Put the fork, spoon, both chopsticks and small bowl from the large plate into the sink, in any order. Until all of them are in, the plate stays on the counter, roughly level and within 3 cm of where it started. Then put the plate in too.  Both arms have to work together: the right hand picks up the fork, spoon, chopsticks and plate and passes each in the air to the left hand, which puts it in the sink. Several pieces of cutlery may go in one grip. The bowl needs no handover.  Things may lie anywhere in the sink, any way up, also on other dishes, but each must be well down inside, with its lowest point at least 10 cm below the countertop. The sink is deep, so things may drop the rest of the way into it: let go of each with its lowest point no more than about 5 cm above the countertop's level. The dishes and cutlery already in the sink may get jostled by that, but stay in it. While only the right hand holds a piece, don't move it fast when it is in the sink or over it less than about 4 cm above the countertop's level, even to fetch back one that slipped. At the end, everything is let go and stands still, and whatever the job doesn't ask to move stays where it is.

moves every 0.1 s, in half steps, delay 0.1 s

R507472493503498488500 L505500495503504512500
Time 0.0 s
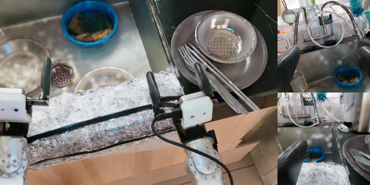C564 R515635325477483596597499524078e536648236 L445628329500477597597524506079e450643235

R512444487505498476500 L510502487503508525500
R512448487504498480500 L509502489503508523500
R524474485505498476487 L510502487503510527493
R539496480508496467487 L510502485504512531493
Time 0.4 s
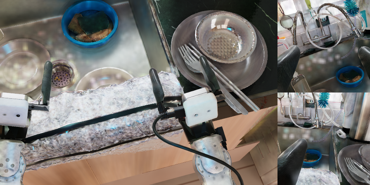C564 R516627323473483595596488525075e539647236 L446628327506475597594533503077e448643234

R555498478509498459484 L512502481504512539493
R555494476513498459490 L514502482505512539500
R555492476513498459488 L512504481505512539494
R557494475513496459491 L513502479506514537500
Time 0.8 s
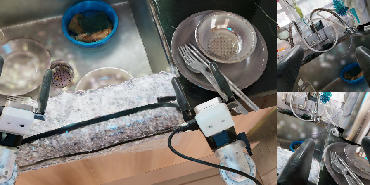C564 R524628319466486593589465528056e548645232 L448628324519475595585553497068e444642232

R559496477513496459491 L511506479504514537495
R559498477513498459494 L511504479506512537500
R561504479513500457495 L508504481505512539494
R563504477513500457500 L508506481505512539500
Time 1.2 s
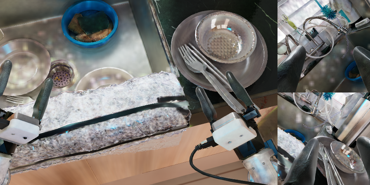C564 R531629315459489591579445528046e556642228 L451628321531477592573568493063e440640231

R563506477513498457500 L506506481504512539494
R563506477513498457500 L506506481504510537500
R565506477513498457500 L504504480506510537495
R565508477513500457500 L506502481506512537500
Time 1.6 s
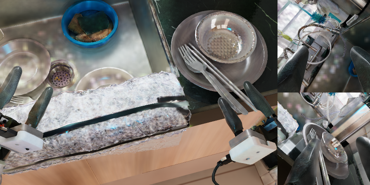C564 R541631310453494588558423526044e563637224 L454629317545484588552585489055e435637229

R565508477513500455500 L504502480506512537495
R565508477513500455500 L502502480506510537500
R561512481513500455500 L502500480508510537494
R554516484513500457500 L502500480508510537500
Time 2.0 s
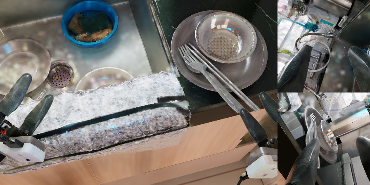C564 R549634306449501586535409522044e567632223 L456630313555492583530595489049e431634229

R544522489513500459495 L500498484506510535495
R535522492510500465495 L495496487506506531500
R529518495509502471500 L493496489505504525500
R526512499509502475500 L493494493506502519500
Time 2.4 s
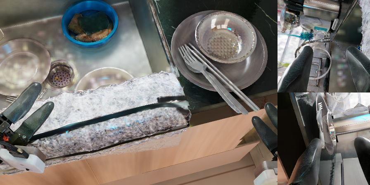C564 R553639303447508585513402517040e568631224 L459631310562502578510599490044e428632228

R524508501509504479500 L491496495504502517500
R522508501506504483500 L488496497502500514500
R522506501506504485500 L488494497502500514500
R522506503506504485500 L490492497504500515500
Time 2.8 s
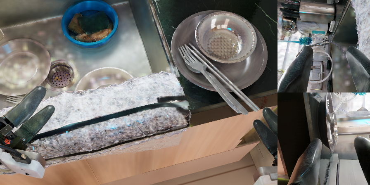C564 R554643303447511584501401514040e568631225 L460631308565507576500600491043e427630228

R522502503506504487500 L488494499505500513500
R520496502505506493500 L486494500503498506500
R520492502504506496500 L484494502
R520488502504506498500 L483492506502494500500
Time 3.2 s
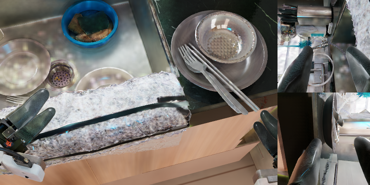C564 R554645303447514584494401513040e568632225 L461632307566510574494600492043e426629228

R518488502504506498500 L481492506502494500500
R518488504504506500500 L481492506502494500500
R514490504 L485494504
R510494501 L492496503
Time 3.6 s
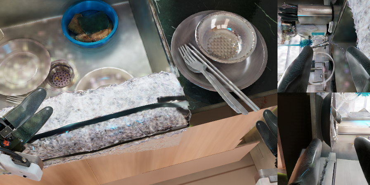C564 R555644303448513585494401512040e568632225 L459631308565510575494600493043e426629228

R506494501 L496498502
R504498500
hold
hold
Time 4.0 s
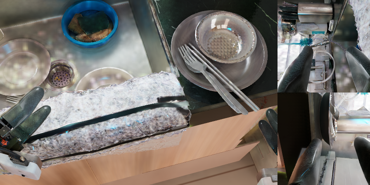C564 R556644303449512585495401511040e568632225 L459631308565509576494600493043e426629227

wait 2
R487506527500504498500
R474512553500510498500
R470516551500510498500
R471520543496508498500
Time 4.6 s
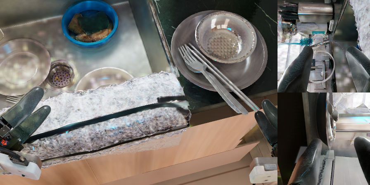C564 R554644308453511587496401510040e566634228 L459631308565509576494600493043e426629227

R473518543496508496500
R476514535
R484512520
R489508507498498498461
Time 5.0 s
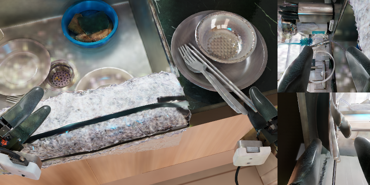C564 R551646315457512590495401511040e563637232 L459631308565509576494600493043e426629227

R492506503500498500461
R492506501500498498476
R490504501
R490502501
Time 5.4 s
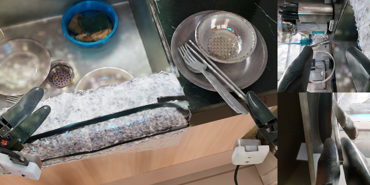C564 R551647316458513590495401511005e563637232 L459631308565509576494600493043e426629227

R492500501
R496494500
R498490498
R506484487
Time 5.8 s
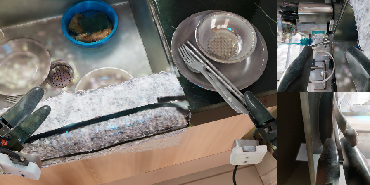C564 R550647316457513589494401511005e563637232 L459631308565509576494600493043e426629227

R515482478
R514474484500490502496
R507466493502478502496
R496450504500484502496
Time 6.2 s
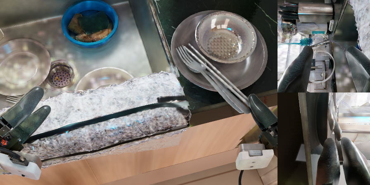C564 R551644313453514587492401511005e565635231 L459631308565509576494600493043e426629227

R485438508500492504496
R476422515
R482414520
R488442513
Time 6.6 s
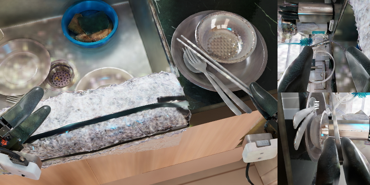C564 R549634315448514584492401512005e568632234 L459631308565509576494600493043e426629227

R497472506
R502492500
R504494500
R504494500
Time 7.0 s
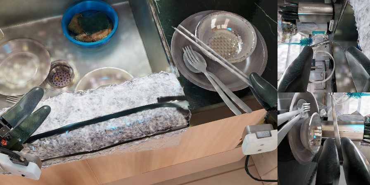C564 R547629316448514584493401511005e569631235 L459631308565509576494600493043e426629227

R504494500
R504496500
R504496500
hold
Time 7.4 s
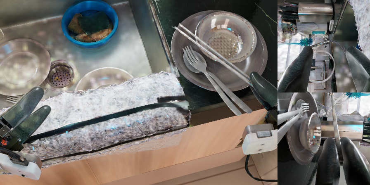C564 R547628316448513584493401511005e569631235 L459631308565509576494600493043e426629227

hold
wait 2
R470502500502492502496 L512498501
R439504501502482504496 L522498503502500500500
R430504500502478504496 L526500501
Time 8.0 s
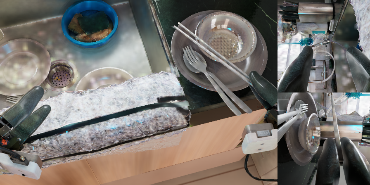C564 R545628316446512584494401510005e568631236 L459630308564509576495600493043e427629227

R424508499502476502496 L530504502502500500500
R416510496502472502496 L532506502
R422508497502474502496 L530506502502500500500
R422510497502474502496 L530506502
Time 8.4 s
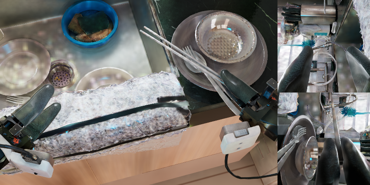C564 R534628317436509577495400508005e567633239 L463629309564506576496600495043e428632228

R418512498502474502496 L534506504502500500500
R424512497502476502496 L532506502
R422512497500476502496 L532504502502500500500
R418512496500474502496 L534504502
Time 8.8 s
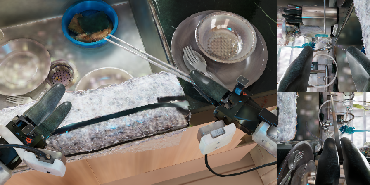C564 R520628317425506565497400505005e563634246 L468629309564504577498600496043e431634228

R422510497502474502496 L532504502
R422512495502474502496 L534504502502502500500
R422512495502474502496 L534502502
R424510495502476502496 L534500502504502500500
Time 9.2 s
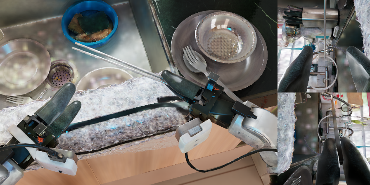C564 R507629317416503554499400504005e559635252 L473630310563503577499600497043e434636228

R448510494500484500496 L524500501
R456508495500486500496 L522500501
R458504495502486500496 L522498501
R456502495502484500496 L524498501504502500500
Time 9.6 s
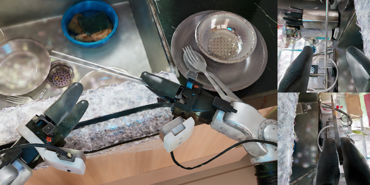C564 R499630317412502547499400503005e555635256 L475630310563502578500600498043e435638229

R461504493502486500496 L522500501
R464504494502488500496 L518500500
R468502494502490500496 L518498500
R470500495502490500496 L518498498
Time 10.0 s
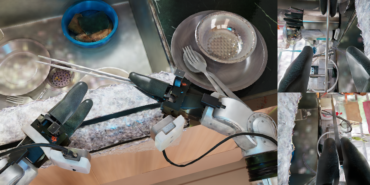C564 R495630316409501542500400503005e553635259 L477630310563501578500600498043e437638229

R470498495502490500496 L518498498
R470500495502490500496 L518498498
R476500495502492500496 L516500500
R482500496502494500496 L514498500
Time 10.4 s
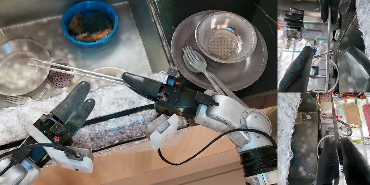C564 R492630316408501539500400503005e551634261 L478630311563501578500600499043e437639229

R487498494 L512500497
R487496494 L512500497
R487496494 L512500497
R487496494 L512500497
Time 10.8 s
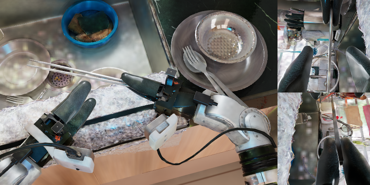C564 R491631316408501538500400503005e551634261 L479630311563501578500600499043e437639230

R490496497 L508500499
R494498497 L506500499
hold
hold
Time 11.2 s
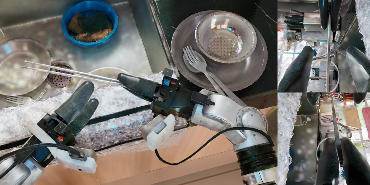C564 R490630316407500537500400502005e550634261 L480630310564501577499600499043e438639230

hold
hold
L512500516
L523500529
L526504535
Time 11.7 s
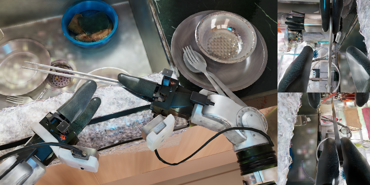C564 R490630316407500536500400502005e550634261 L482629312564500577500600500043e438639231

L519510530
L515510524
L512508520
L510506517
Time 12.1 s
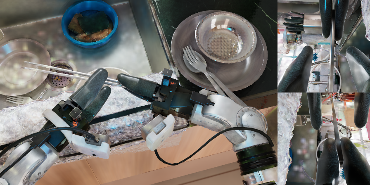C564 R490630316407500536500400502005e550634261 L486629317564500577500600500043e441639237

L508506517
L508504515
L507504513
L507502511
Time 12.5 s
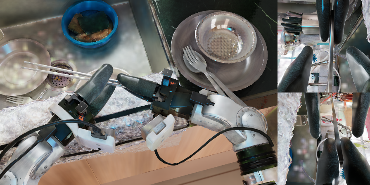C564 R490630316407500536500400502005e550634261 L487630319564501577499600499043e442639239

L505500511
L503500506502498500460
L502500504502498500460
L500500502500498498472
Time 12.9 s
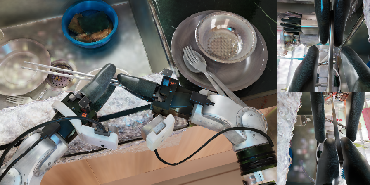C564 R490630316407500536500400502005e550634261 L488630320564501577499600499018e443639240

L500500502500500498492
hold
hold
hold
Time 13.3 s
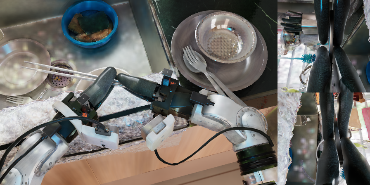C564 R490630316407500536500400502005e550634261 L488630321564501577499600500004e443639240

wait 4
R500500500500500500526
R500500500500500500526
R500500500500500500518
hold
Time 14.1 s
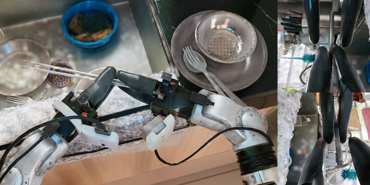C564 R490630316407500536500400502028e551634261 L488630321563500577500600500004e443639240

hold
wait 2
R527500489
R557500479
R572494472
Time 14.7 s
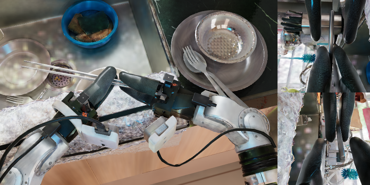C564 R492631315407502536499400502029e552634260 L488630321564500577500600500004e443639240

R573488476500502502505
R575488479500506502505
R577488481500508502500
R574490485500510502506 L481508522491492495496
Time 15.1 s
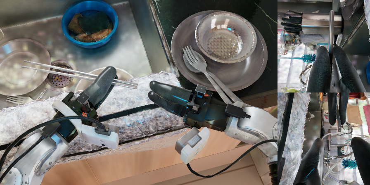C564 R505632310408504538497400504033e560632254 L488630321564500577500600500004e444639241

R572488486498510502505 L464518546481484490496
R557490491498510502500 L460522550479482487496
R559490493498510502500 L455526553476482485496
R565494492498510500500 L451526557474480485496
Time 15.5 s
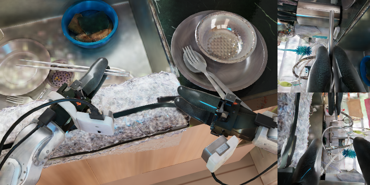C564 R516632308410505543497400506037e566630249 L484632327558504582505599491004e444638244

R561496493498510500500 L456524551477482487496
R561498493498510500505 L456526551478482485496
R567500492498512500505 L453528557476480485496
R561500493498512500500 L460524550477482487496
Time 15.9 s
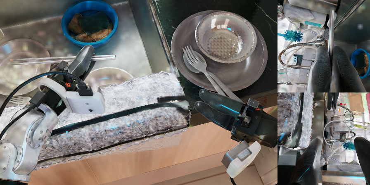C564 R526632306412507547496400507040e569627246 L476636337549511586515597479004e445635249

R563504493498512500500 L456528549475482487496
R569508492498512498500 L453528555476480485496
R563510491496510496500 L458526549478482485496
R570512488496512496500 L475522525482488480528
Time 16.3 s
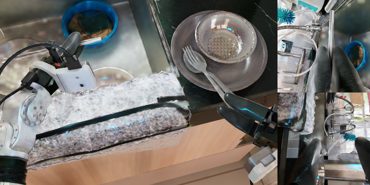C564 R536632304415508552496400508042e572625244 L469639346541519589526591469004e447631256

R576514487495512495500 L489512509485492476528
R562514489495510495500e517470496 L500500502492496481519
R552520490495510495500e515472494 L502496502494496485530
R545528491495512495500 L502496502494496485528
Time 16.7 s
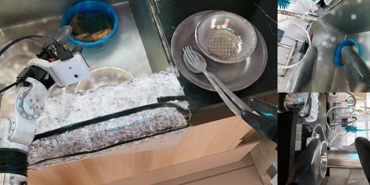C564 R546634303418510556495401510042e573622244 L466642348538522590539584463037e448629258

R545532493494512497500 L502496500494496485515
R539530495495512495494 L500498500495498489500
R529532495493510495494 L500498500497500494500
R523524497496510496500e509484489 L502500500496500496500
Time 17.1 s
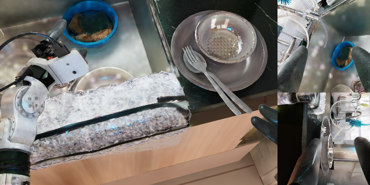C564 R551639302420512559494401512038e574620243 L466641349538522590546580461058e449630258

R521522496496508498500e509482489
R514520498496506498500 L502498500498500496500
R512516499498506500500 L504496500
R518518498496508496500 L504496500500500496500
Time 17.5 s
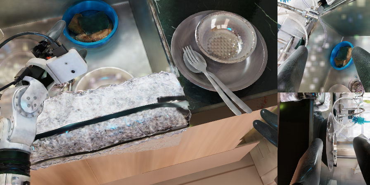C564 R553642301422513561494401513037e575619242 L466641349538522590549578460058e449630258

R516518498496508498500 L504498500
R514514498496506498500 L504500500
R512510497e504490496
R512508497
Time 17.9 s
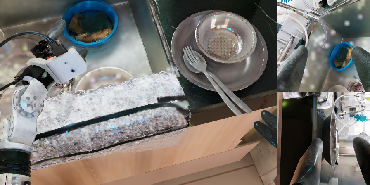C564 R554644301424514563493401514037e575619242 L466641349538521590550577460058e449630258

R510502499
R510500499
R512498499
R510500499
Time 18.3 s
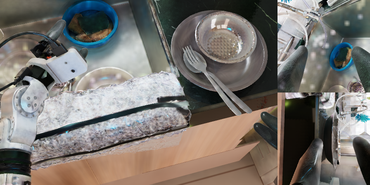C564 R554644301424515563493401515037e575618242 L466641349538521590550577461058e449630258

R506500499
hold
hold
hold
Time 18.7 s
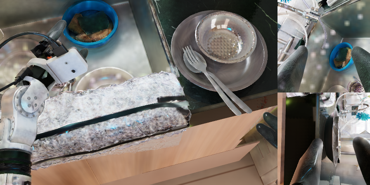C564 R555645301425516564492401515037e575618242 L466641349538521590550577460058e449630258

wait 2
R480502516
R460504530
R449502538
R454500535504498502500
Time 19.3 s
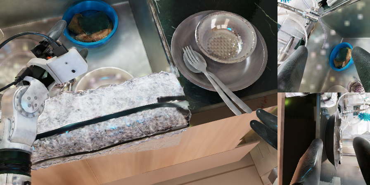C564 R552646304425517564492402516037e574620242 L466641349538521590550577460058e449630258

R469500525
R472502519
R472502515
R472500515
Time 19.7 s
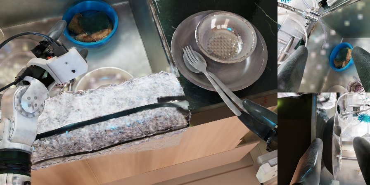C564 R547646308425516564492402515037e573622244 L466641349538521590550577460058e449630258

R478500512500496502500e497498510
R481500510e497498512
R483502508
R483500510
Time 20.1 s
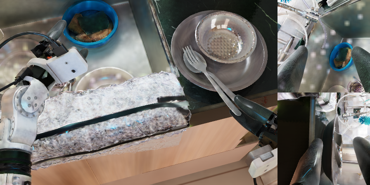C564 R544646310424517563491402515037e572623245 L466641349538521590550577460058e449630258

R481500510
R481498510
R483498508
R485498504
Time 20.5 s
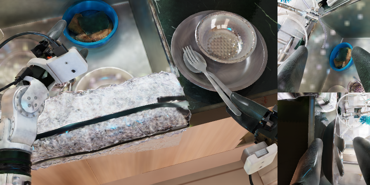C564 R542647312424517563491402516037e571624246 L466641349538521590550577460058e449630258

R490498503
R490496501
R490496501
R492498501
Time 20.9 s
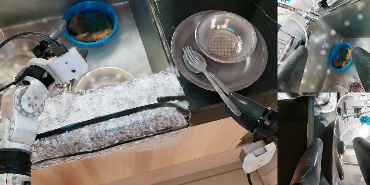C564 R541647312424517563492402516037e571624247 L466641349538521590550577460058e449630258

R494498501
R496498500
hold
hold
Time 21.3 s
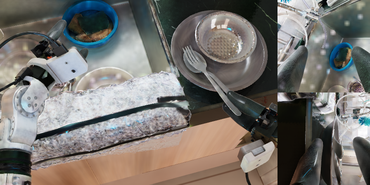C564 R541646312424516563492401515037e571624247 L466641349538521590550577460058e449630258

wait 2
R500500500500500502464
R500500500500500502464
R500500500500500500479
hold
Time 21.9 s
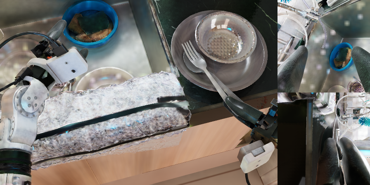C564 R541646312424516563493402516004e571624247 L466641349538521590550577460058e449630258

hold
hold
R509484489
R515472478
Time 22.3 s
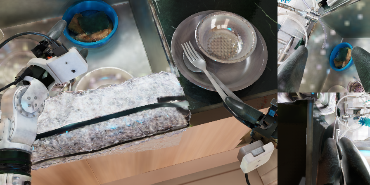C564 R541647312424516562492402516004e571624247 L466641349538521590550577460058e449630258

R512460483502494502497
R503456494504486502497
R484444512502488502497
R471438523498494500497
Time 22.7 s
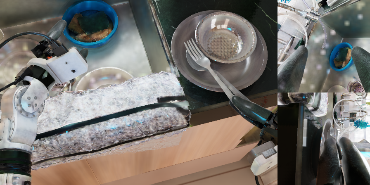C564 R542640310421516559491401514004e573621246 L466641349538521590550577460058e449630258

R474452519
R486470513
R500492504
R502494502
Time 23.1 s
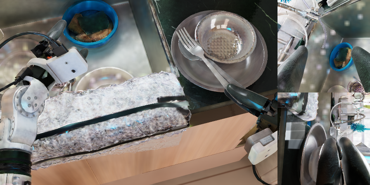C564 R538634313420516557491402515004e573619248 L466641349538521590550577460058e449630258

R502494502
R502494502
R502496502
hold
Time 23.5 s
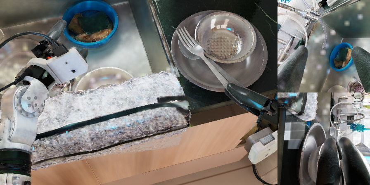C564 R538634313420516558492402515004e573619248 L466641349538521590550577460058e449630258

hold
hold
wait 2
R470498502502492502497 L509494479509508507500
R439498503504486504497 L519488460518516514500
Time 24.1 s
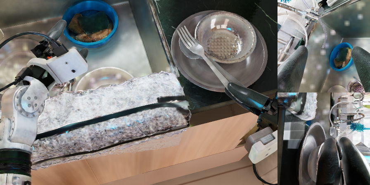C564 R538633313420515557492401515004e573619248 L466641348539521590550577461058e449630258

R441502501504486504497 L519486462518516514500
R439506501502486502497 L519482462520518516494
R431508502504484502497 L520484454524520519494
R439508501502486502497 L515490461518516514500
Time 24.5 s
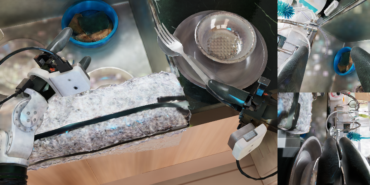C564 R528632314415511551494401511004e571621251 L470639341546515588539585465055e447634253

R437510501502486500497 L521488458520516514500
R429508502504484500497 L520486452522518517500
R440506499504486502497 L515490459518516514500
R440508499502486500497 L517488460520518514493
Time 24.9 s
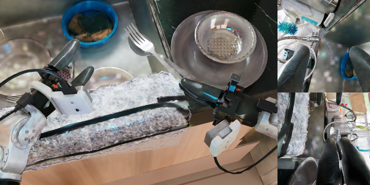C564 R517632314410507543496400508004e566625255 L473637334554509583526593473053e444636248

R429506502504484502497 L520490452522518517493
R437504501504486502497 L513494459516514514500
R439510501502486500497 L517490458518516514500
R430508500504484502497 L516490452522518517500
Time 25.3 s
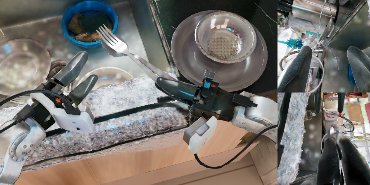C564 R506632315407505536497400506004e561627260 L477635327562505578515597482046e441636244

R437506501504486502497 L511496459518514514500
R444508497502486500497 L515492455520516514493
R440506499504484500497 L516490450522518517493
R444504497504486502497 L525496475517514512500
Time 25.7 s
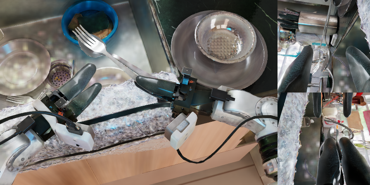C564 R498632316405502530499400504004e556627264 L480633321569502572505600493043e439636242

R464510496500490500497 L531500508507506505500
R478508495500494498497 L529506528
R481502494502494500497 L519510526
R485500494 L513510524496496498500
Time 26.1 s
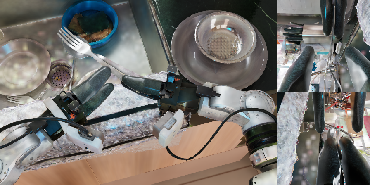C564 R492633316403501525500400503004e552627268 L487631319575500566499600501040e440636244

R487500494 L508508519496496498500
R487498494 L506506517
R487498494 L504504515
R487498494 L504504515
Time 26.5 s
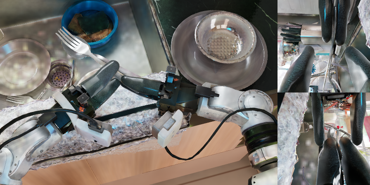C564 R491633316403500525500400502004e551627268 L490632322575500567499600501040e442635247

R493500495 L503506512
R494500497 L503504510
R496498498 L501504510
L499502508498496498460
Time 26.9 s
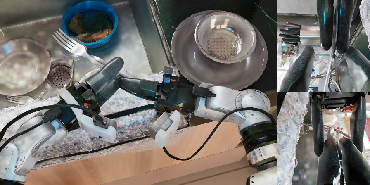C564 R490633316403500524500400502004e551627268 L492632324574501567499600500040e443635248

L495504505498496498460
L494502503498498498476
L494502501
L494498501
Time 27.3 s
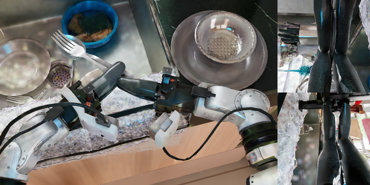C564 R490633315403501523500400502004e551627268 L492633325574502567498600500003e444635249

L494498501
L494498501
L494498501
L494498501
L496498502
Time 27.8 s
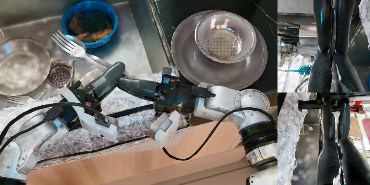C564 R490633315403501523500400502004e551627268 L492633324574501567499600500003e444635249

L496498502
hold
hold
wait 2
R502500500500500500526
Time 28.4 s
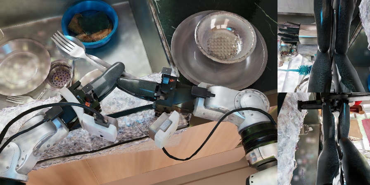C564 R489633315403500523500400502004e551627268 L492633324574501567499600499003e444635249

R502500500500500500526
R502508500499500494517
R500508500 L509506495
L509506495
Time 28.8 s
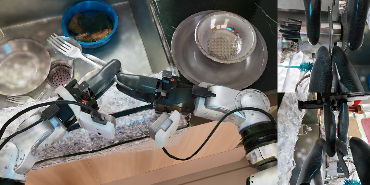C564 R490633315403500523500400502029e551627268 L490632325573499569501600500002e443635249

L508506497
L506504497
R529498493 L504502498
R558498487
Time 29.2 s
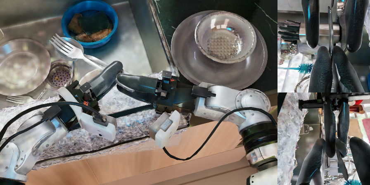C564 R490633315403501523499400502029e552626268 L491633325573501568500600499002e444635249

R577498481
R546496483
R550500490496504498500
R561502493491512493500
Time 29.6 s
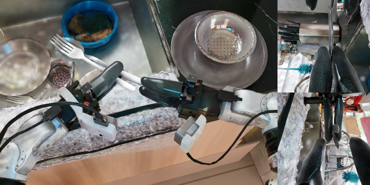C564 R501633313403501524499400502029e558625265 L491633325574501568500600499002e444635249

R564496502487520486500 L480506520491488495499
R549490510484526484500 L459512539481478490499
R542488517482530482500 L443514554474470485499
R542490519480532482500 L437514557474468483499
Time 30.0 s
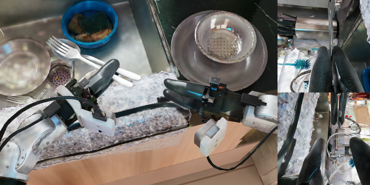C564 R512634313407514535489401511029e565623259 L488634328569504573502600493002e444635249

R540492519480532482500 L437514557474468483499
R542494519480532482500 L439514557472470483499
R546494520480532482500 L439514557472470483499
R548494520480534480500 L437518555472468483499
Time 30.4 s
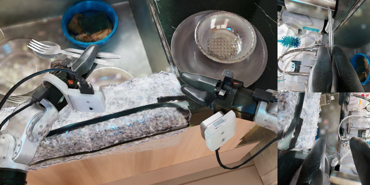C564 R519633316418531548480406527029e570619254 L478637338555511583513597478002e446633253

R548494520480534480500 L437520553472468483499
R548496520480534478500 L439520553472468483499
R552496520480534478500 L460514536477478477530
R554498518480536478500 L478508516481486472530
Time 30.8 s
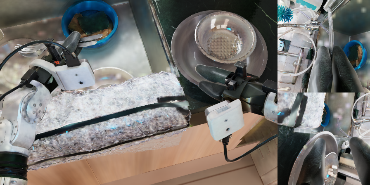C564 R527633319434548557474414543029e574614251 L468640347540520589528590467007e448630257

R556498521482536478500 L492502503485492470540
R558500523482534478500 L498496502489492473531
R565510526480534478500 L500496502490494479518
R568522524482530478500 L498496500494496483505
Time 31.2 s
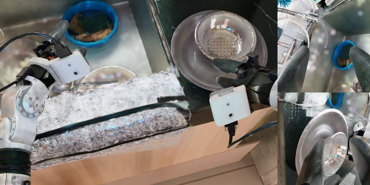C564 R535633322452563561472423557029e574610252 L466641349538522590544581461055e449630259

R566524522486526480500 L498500500495498489500
R558522519490522483500 L500498500497500494500
R548518516491518487500
R541516513493514489500
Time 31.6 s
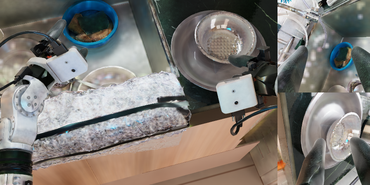C564 R543636325466572560473431567029e573609254 L466641349538522590549577460058e450630258

R537512512495512489500
R531510512497510492500
R529508509499510492500
R529508509499510492500
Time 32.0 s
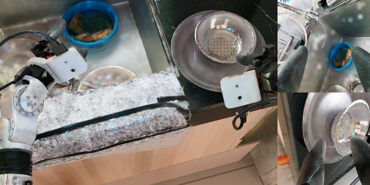C564 R547638327472575559474435571029e573609256 L466641349538522590550577460058e450630259

R527506509499510492500
R527506509499510492500
R521504507499506494500
R517500506500504496500
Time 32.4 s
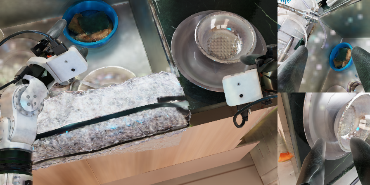C564 R549640327476577559475436573029e572609256 L466641349539522590550577460058e450630259

R513498506
R512498503
R510498503
R510498503
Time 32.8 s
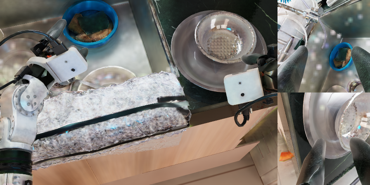C564 R550640328476577558476437574029e572609256 L466641349539522590550577459058e450630259

R510498503
R508498503
R504500502
hold
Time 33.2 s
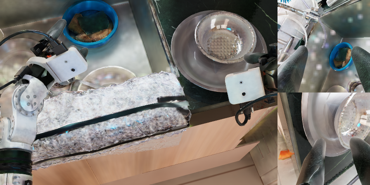C564 R551640328478577559475437573029e572609257 L466641349539522590550577459058e450630259

hold
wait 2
R495520522
R489542541
R492540535
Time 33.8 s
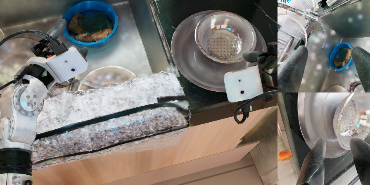C564 R550641331477577560476436573029e571610258 L466641349539522590550577459058e450630259

R501538528
R496536530
R493528525
R500520514
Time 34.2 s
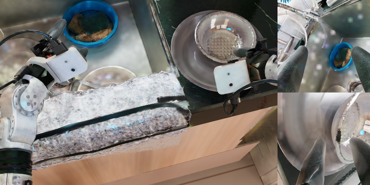C564 R549648337477577560476436573029e566613264 L466641349539522590550577459058e450630259

R502508504498500496471
R498502502500498498471
R496498502500498498485
R494498501500498498494
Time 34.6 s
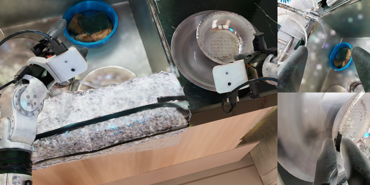C564 R549650338478577560476437574007e565614265 L466641349539522590550577459058e450630259

R496498502500498498494
R494498501500498500494
R494470499
R498444500
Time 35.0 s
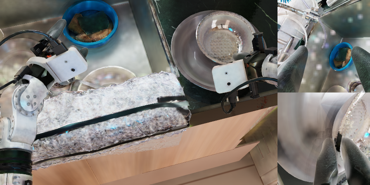C564 R549650338479578559475437574007e565613265 L466641349539522590550577459058e450630259

R498424502
R498416504
R498446500
R498474500
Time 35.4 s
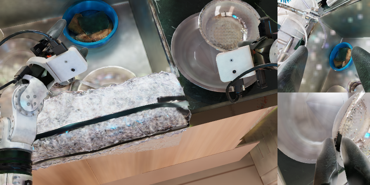C564 R549639338479578559474437574007e565610266 L466641349539522590550577459058e450630259

R500492500
R500494500
R500492502
R500492502
R500494500
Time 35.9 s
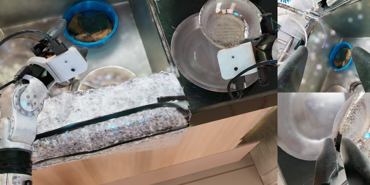C564 R549637338479578559474438574007e565609266 L466641349539522590550577459058e450630259

hold
hold
hold
hold
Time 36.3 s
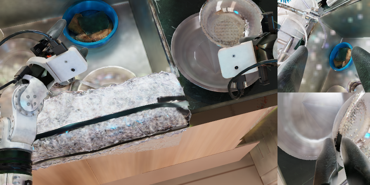C564 R549636338478577559475437573007e565609266 L466641349539522590550577459058e450630258

R471502503502496500494 L495496477499502508500
R441502505502494500494 L491490455498506518500
R427504505502492500494 L488482444499508522500
R425504505502494498494 L489480442499510526493
R423502505504494498494 L487484438499510526493
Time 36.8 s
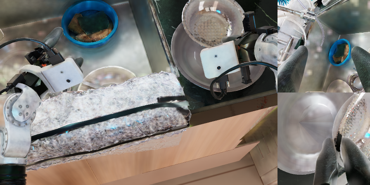C564 R539636338474576559474436572007e563610268 L465639341540527588542580456056e447634253

R423502505504494496494 L489486440499508526500
R425502507504492496494 L489486440497508524495
R423502507504492496494 L485486438497508526495
R427502507504494496494 L483488440497506524500
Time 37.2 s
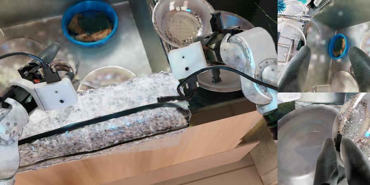C564 R525636339471575559471434570007e557613272 L463637330541535584526584453049e443637246

R425502507504494496494 L481488439497506524500
R425500507504494496494 L479488439497506526500
R427502507504494498494 L479490441497506524500
R428502510504494498494 L479490441497506524492
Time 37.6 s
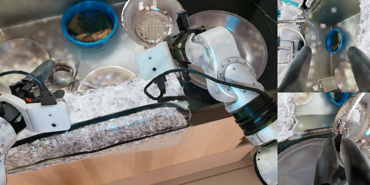C564 R512637340468574559469433567007e551614275 L461635321541542581512586450047e439637240

R426502509504492496494 L479490439495506522492
R431502508504494496494 L481490441496506520500
R457502507504496496494 L484494462496502514500
R463502506504498496494 L488498482499498506500
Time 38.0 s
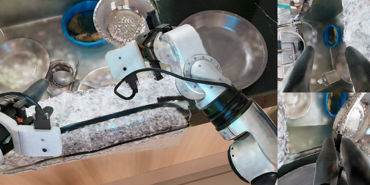C564 R498637341465574558466432566007e541614279 L459632310538549578495585448040e434636234

R463502506505500495494 L489504493
R463500506504500496494 L488508497
R479510506504500496494 L488508499
R487516505504500496494 L488506499
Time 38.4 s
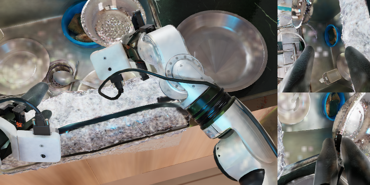C564 R492638341465573558467432565007e536613280 L459631308538550578493586449040e434636233

R486516502504498496494 L488508499
R490514501503498494494 L490506499
R494514501503498494494 L494502501
R494516499502496496494 L496502502
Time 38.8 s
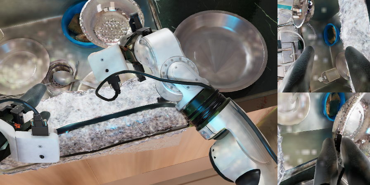C564 R491640342465573559467432565007e535614279 L458632308537550578494585448040e434636233

R492518499502496496494
R492518497502496496494
R492512499504498496537
R492506499504496496537
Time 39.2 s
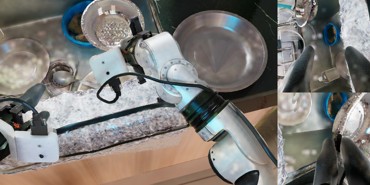C564 R491643342465573559467432566012e535615279 L458632308537550578495585448040e434636233

R492502497502496496526
R492502497502496496507
R492502497
R492502497
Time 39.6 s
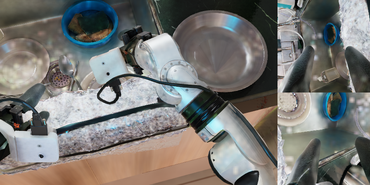C564 R491643342465573559467431565042e535615279 L458632308537550578495585448040e434636233

R494502497
R496500498
hold
hold
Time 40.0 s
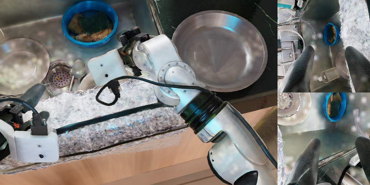C564 R490643342465573559465431564042e535616279 L458632308537550578495585448040e434636233

hold
hold
hold
hold
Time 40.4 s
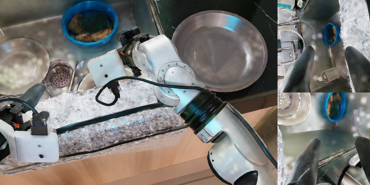C564 R490643342465573559465431564042e535616279 L458632308537550578495585448040e434636233

hold
R523488489
R549476478502502500500
R557466475506504503500
R556462472507504505500
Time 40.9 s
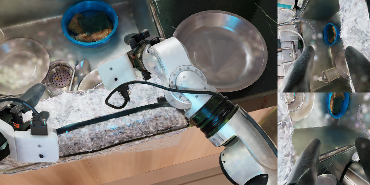C564 R496642339467573559465432564042e541617277 L458632308537550578495585448040e434636233

R560464471505502505500
R559466475505502505500
R558474473505502507500
R562482469505502509500
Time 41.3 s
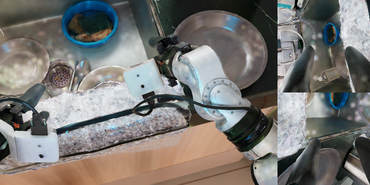C564 R507638335468572562466430563042e551618274 L458632308537550578495585448040e434636233

R562484471505502507500
R562484471507502507493
R564486471507502507493
R564486473507502507500
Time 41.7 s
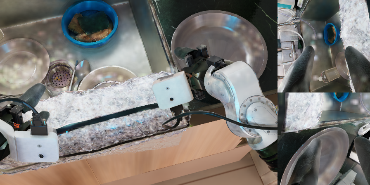C564 R520638328468570564469428562038e562619265 L458632308537550578495585448040e434636233

R561484475507502507495
R566486473507504507500
R566486473507504507500
R565490475509502507500
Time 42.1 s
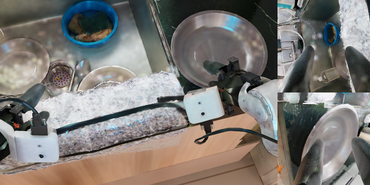C564 R533639323469568566471427562032e570618254 L458632308537550578495585448040e434636233

R563496477509502507500
R561498479509502505500
R541490491507504505500
R533492494507502505500
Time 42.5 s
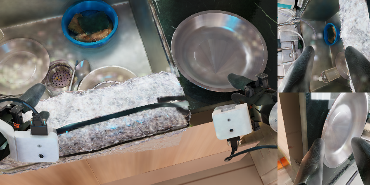C564 R542641318468566568473425561032e575616245 L458632308537550578495585448040e434636233

R533500494505504505500
R537508490
R533502496
R529500495
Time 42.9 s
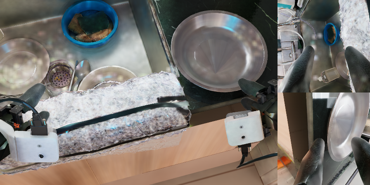C564 R548642316467564570475423559032e577615240 L458632308537550578495585448040e434636233

R525500495
R523502497
R523502497
R523502497502504500500
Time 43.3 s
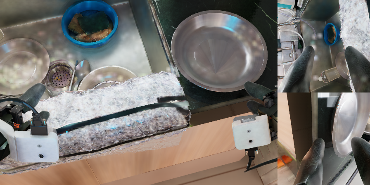C564 R550643315467563570475423558032e577615238 L458632308537550578495585448040e434636233

R521502496
R516498500
R512498499
R512498499
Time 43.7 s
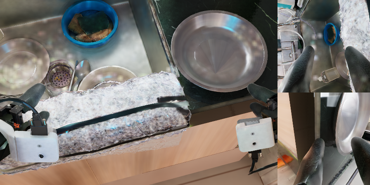C564 R552644314467563571476422558032e577615237 L458632308537550578495585448040e434636233

R510498499
R510498501
R510498501
R508498501
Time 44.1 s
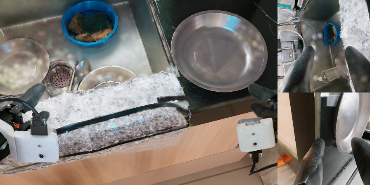C564 R552644314468563571476422558032e577615237 L458632308537550578495585448040e434636233

R506498501
hold
hold
hold
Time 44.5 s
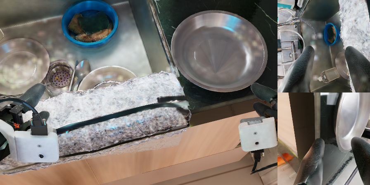C564 R553644314468563571476422558032e577614237 L458632308537550578495585448040e434636233

hold
R491516523500500502495
R482534546500500502495
R483540540
R489550527494500497500
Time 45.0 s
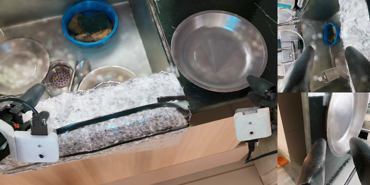C564 R551645320467560573478420556028e576616242 L458632308537550578495585448040e434636233

R489544529
R489532525498500498494
R494524513496500496494
R496512504498498498475
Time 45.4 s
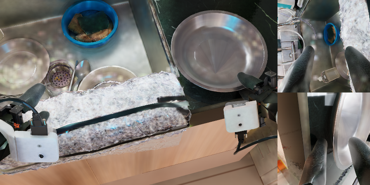C564 R550651325468562572478421557024e573620247 L458632308537550578495585448040e434636233

R496504504498498498477
R494502501500498500491
R494504499498498498495
R494504499500498500495
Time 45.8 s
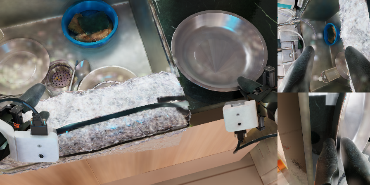C564 R550651325468562572477422558006e573620247 L458632308537550578495585448040e434636233

R494504499498498500495
R494472499
R496440500
R496412500
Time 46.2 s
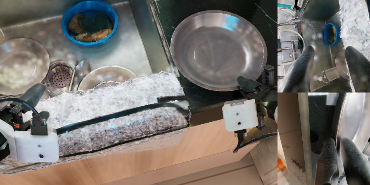C564 R550650325469564570475423559006e573619248 L458632308537550578495585448040e434636233

R497394506506500503495
R495424505508500503495
R496458504505500505495
R498482504
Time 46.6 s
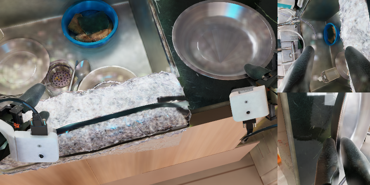C564 R549638325469564570475423559006e575614249 L458632308537550578495585448040e434636233

R500484504
R502486504
R501484506
R500488504
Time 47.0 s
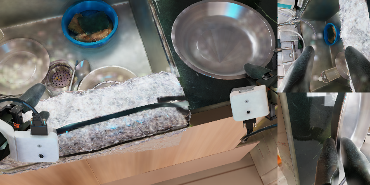C564 R549637325468564570476423559006e575614249 L458632308537550578495585448040e434636233

R500492504
R500496502
hold
hold
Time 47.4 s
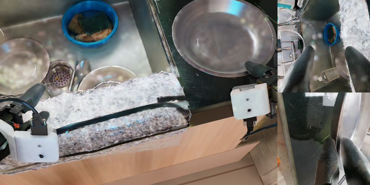C564 R549636325468563571476422558006e574614249 L458632308537550578495585448040e434636233

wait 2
R470498498502490500495 L508496499498504504500
R438498497502480500495 L514492500497508508500
R430502496502476500495 L518492500497508508500
R428512492498474500495 L518492500497508510500
R425512491498474500495 L520492498497508510500
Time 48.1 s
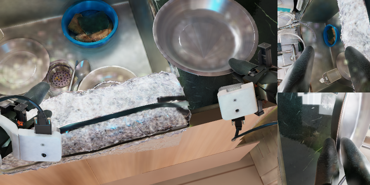C564 R541634325460560569473420554006e573615251 L460631308538552577491584447040e434635235

R428510492500476500495 L516492500499508510500
R429510490500474498495 L516492500497508510500e484480514
R425510491500472498495 L516492500497508512500e482476518
R428510492500474498495 L518492498497508508500
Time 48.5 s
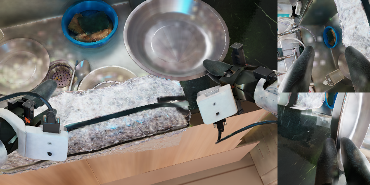C564 R528634325449558563466419547006e570617256 L463630309538555574482583447040e432633238

R428514492500474498495 L522494499497510506500
R430514492498476498495 L520492498497510508500
R432512492500476498495 L518492500497508508500
R459512493498484498495 L510496499495504505500e483476510
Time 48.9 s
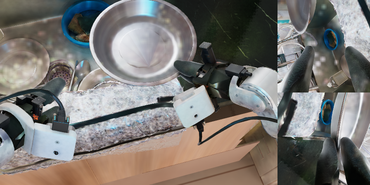C564 R516633324440557556461418541006e566619260 L466628308539557572476582447040e431631241

R466512494498486498495 L506498501498504504495e481474506
R464508496498488498495 L510496499498504504495
R461508493500486498495 L514494500
R466510494500488498495 L508494501500502502500
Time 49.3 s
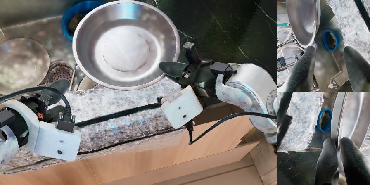C564 R509634323435557551457418537006e563620264 L468628308539560569472580447035e429627243

R472508495500490498495 L504496500500502502500e489482505
R474506497500490500495 L504494502500502502500e487480505
R476504497500492500495 L504494500500504502500
R476506495500492500495 L506494501
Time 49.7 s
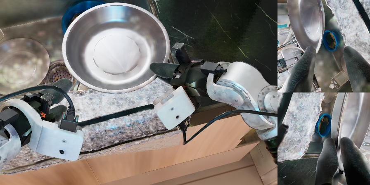C564 R505634323433557548455418535006e561620266 L469628308539562568470579446035e428625243

R474504495500492498495 L504494502
R480504496500492498495 L502494504
R486504496 L500494504e493486505
R493506495 L500494504e494488503
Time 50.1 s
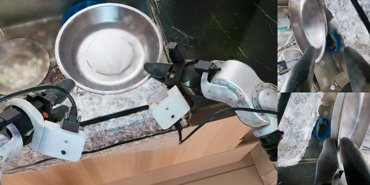C564 R502634323431556546455417533006e560620267 L470627308540562568469579447035e427624244

R490504497 L500494502
R490504497 L502494502
R494504497 L498494502
R498502498 L498496502
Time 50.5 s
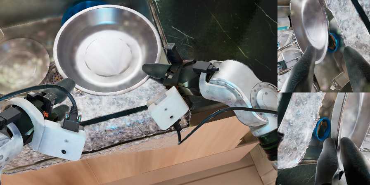C564 R502635323431557545454418533006e559620267 L470627308540562568469579447035e427623244

L498496502
hold
hold
hold
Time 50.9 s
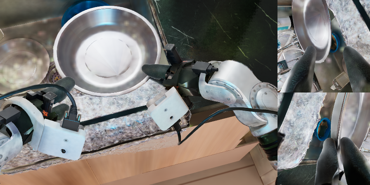C564 R502635322431557545453418533006e559620267 L470627308540561568469579447035e427623244

hold
L506514515
L513526526
L519532528
L513530526
L512524522
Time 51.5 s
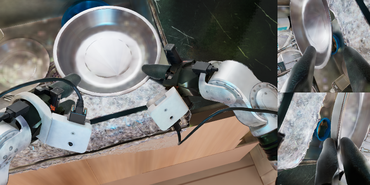C564 R502635322431557545453418533006e559620267 L471630312541561568470579446035e428624246

L510518517
L509514513
L509512513
L509512513
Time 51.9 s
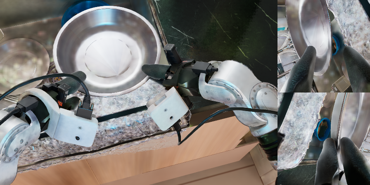C564 R502635322431557545453418533006e559620267 L473633315540562568470579446035e430625247

L509510511
L507508507
L507506507
L505502505502502502465
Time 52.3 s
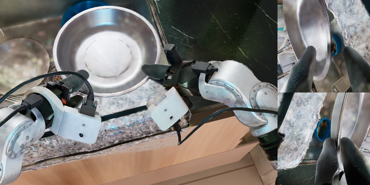C564 R502635322431557545453418533006e559620267 L474635317540562568470579446035e431625248

L504500502502502502465
L504498500502502502480
L504498502502500500494
L504496502502500500495
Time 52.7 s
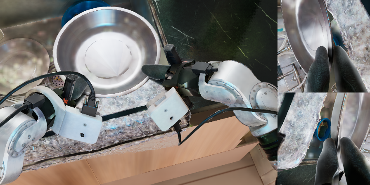C564 R502635322431557544453418533006e559620267 L474636317540563567469578446006e431625249

L504496502502500500495
L504496502
L504496500
L504496500
L502498500
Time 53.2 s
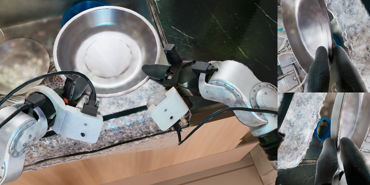C564 R502635322431557545453418533006e559620267 L474636317540563567469578446006e431625249

hold
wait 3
R498500500500500500525
R498500500500500500525
R502504498500500498517
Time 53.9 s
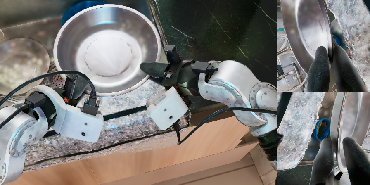C564 R501634322430556545454417532019e559620267 L475635317540562568469579447006e431625249

R504504500
R504504500
R506506501
R504504500
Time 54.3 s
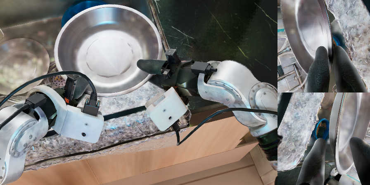C564 R501634322430556544454417532029e560620267 L475636317540562568469579447006e431625249

R525488489
R547472475
R557456464
R534462472
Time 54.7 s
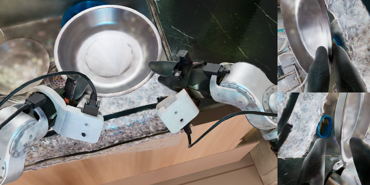C564 R506633321433558546452419533029e562619265 L475636317540562568469578446006e431625249

R520474482499498506500 L477502521494488503495
R515484490 L457504543485478506495
R515492494 L463506538487480505495
R515492494 L461514538483478504495
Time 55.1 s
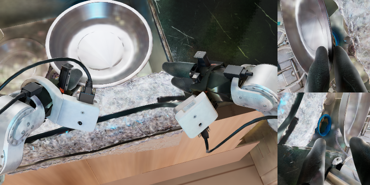C564 R512628317431557545453418533029e567616261 L470635321533565568471576441006e432623252

R519494494 L455514543481476506495
R525492495 L448516552477470507495
R525492495 L448526548475470509495
R517494496 L464524530483480506495
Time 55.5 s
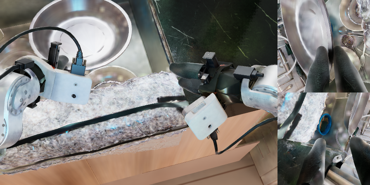C564 R515627316431557545453418532029e568615260 L464636328523572565477569432006e434619257

R517496496 L472532519485484506495
R517496496 L482536514485486506495
R519494496 L484532514485486506495
R514494498 L487528511487490507495
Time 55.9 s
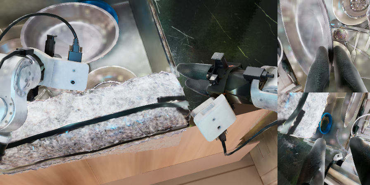C564 R518627316431557545453418532029e570614258 L459642332515580558484560422006e438617261

R512496497 L489524507489492505495
R510498497 L495520505491494505495
R510498497 L497514506494496503495
R510498499 L499512506496496504495
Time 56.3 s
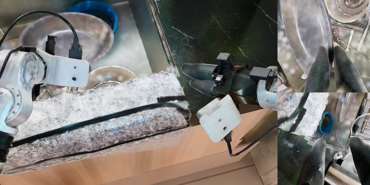C564 R520626315431557545453418532029e571614257 L457648333510585552488553416006e441616264

R510496499 L499512506496498504495
R508498499 L499512506495498505495
R508498499 L497506506
R506500501 L499502506500500504540
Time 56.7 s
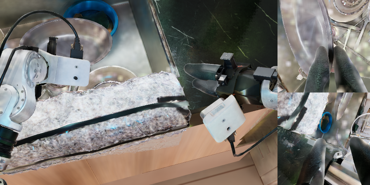C564 R521626315431557545453418532029e571613257 L456651333508587549490549414006e442616265

R504500500 L501496506502500502540
L504496504502500502530
L504498502500502502511
L504498502
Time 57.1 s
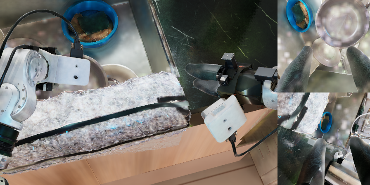C564 R521626315431557545453418532029e571613257 L456651334507587549490549414044e443615265

hold
hold
hold
hold
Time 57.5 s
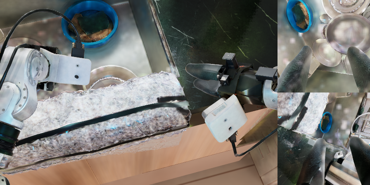C564 R521626315431556545454418533029e571613257 L456651334507587549489549414046e443615265

hold
hold
hold
L498462484508500499500
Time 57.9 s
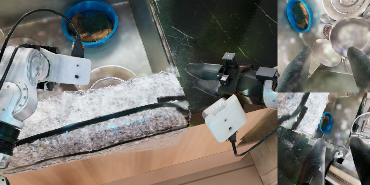C564 R521626315431556545454417533029e571613257 L456651334507587549489549414046e442615265

L496424467516500498500
L497396459523500497500
L499388458525498495500
L499428472517498496500
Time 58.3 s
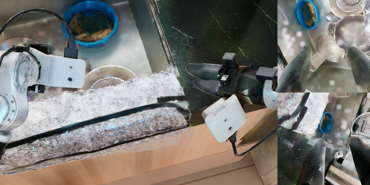C564 R521626315431556545454417533029e571613257 L456640330507583555488555418046e438615262

L498468486506498497500e483490492
L495496495e490492497
L496504498
L500504498
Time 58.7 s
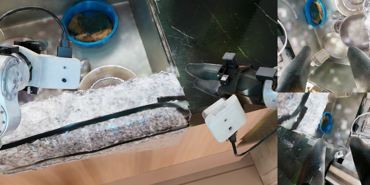C564 R521626315431556545454417533029e571613257 L455631327507579561489561422046e434613260

hold
hold
hold
hold
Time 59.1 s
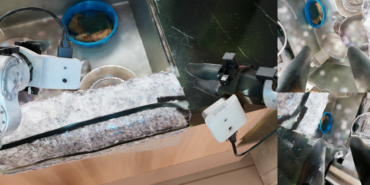C564 R521626315431556545454417533029e571613257 L456631327508579561489561422046e434613260

hold
hold
hold
hold
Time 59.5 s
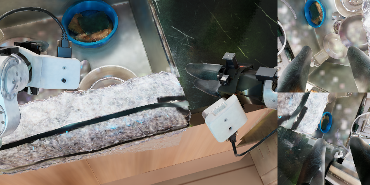C564 R521626315431556545454417533029e571613257 L455631327508579560490561421046e434613260

hold
hold
hold
hold
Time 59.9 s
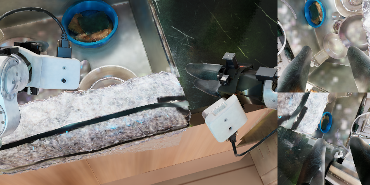C564 R521626315431556545454417533029e571613257 L455631327508579560490561421046e434613260

hold
hold
hold
hold
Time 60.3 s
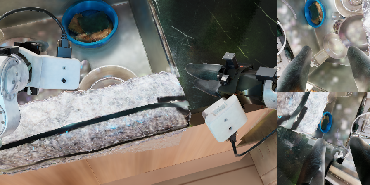C564 R521626315431556545454417533029e571613257 L455631327508579560490561421046e434613260

done
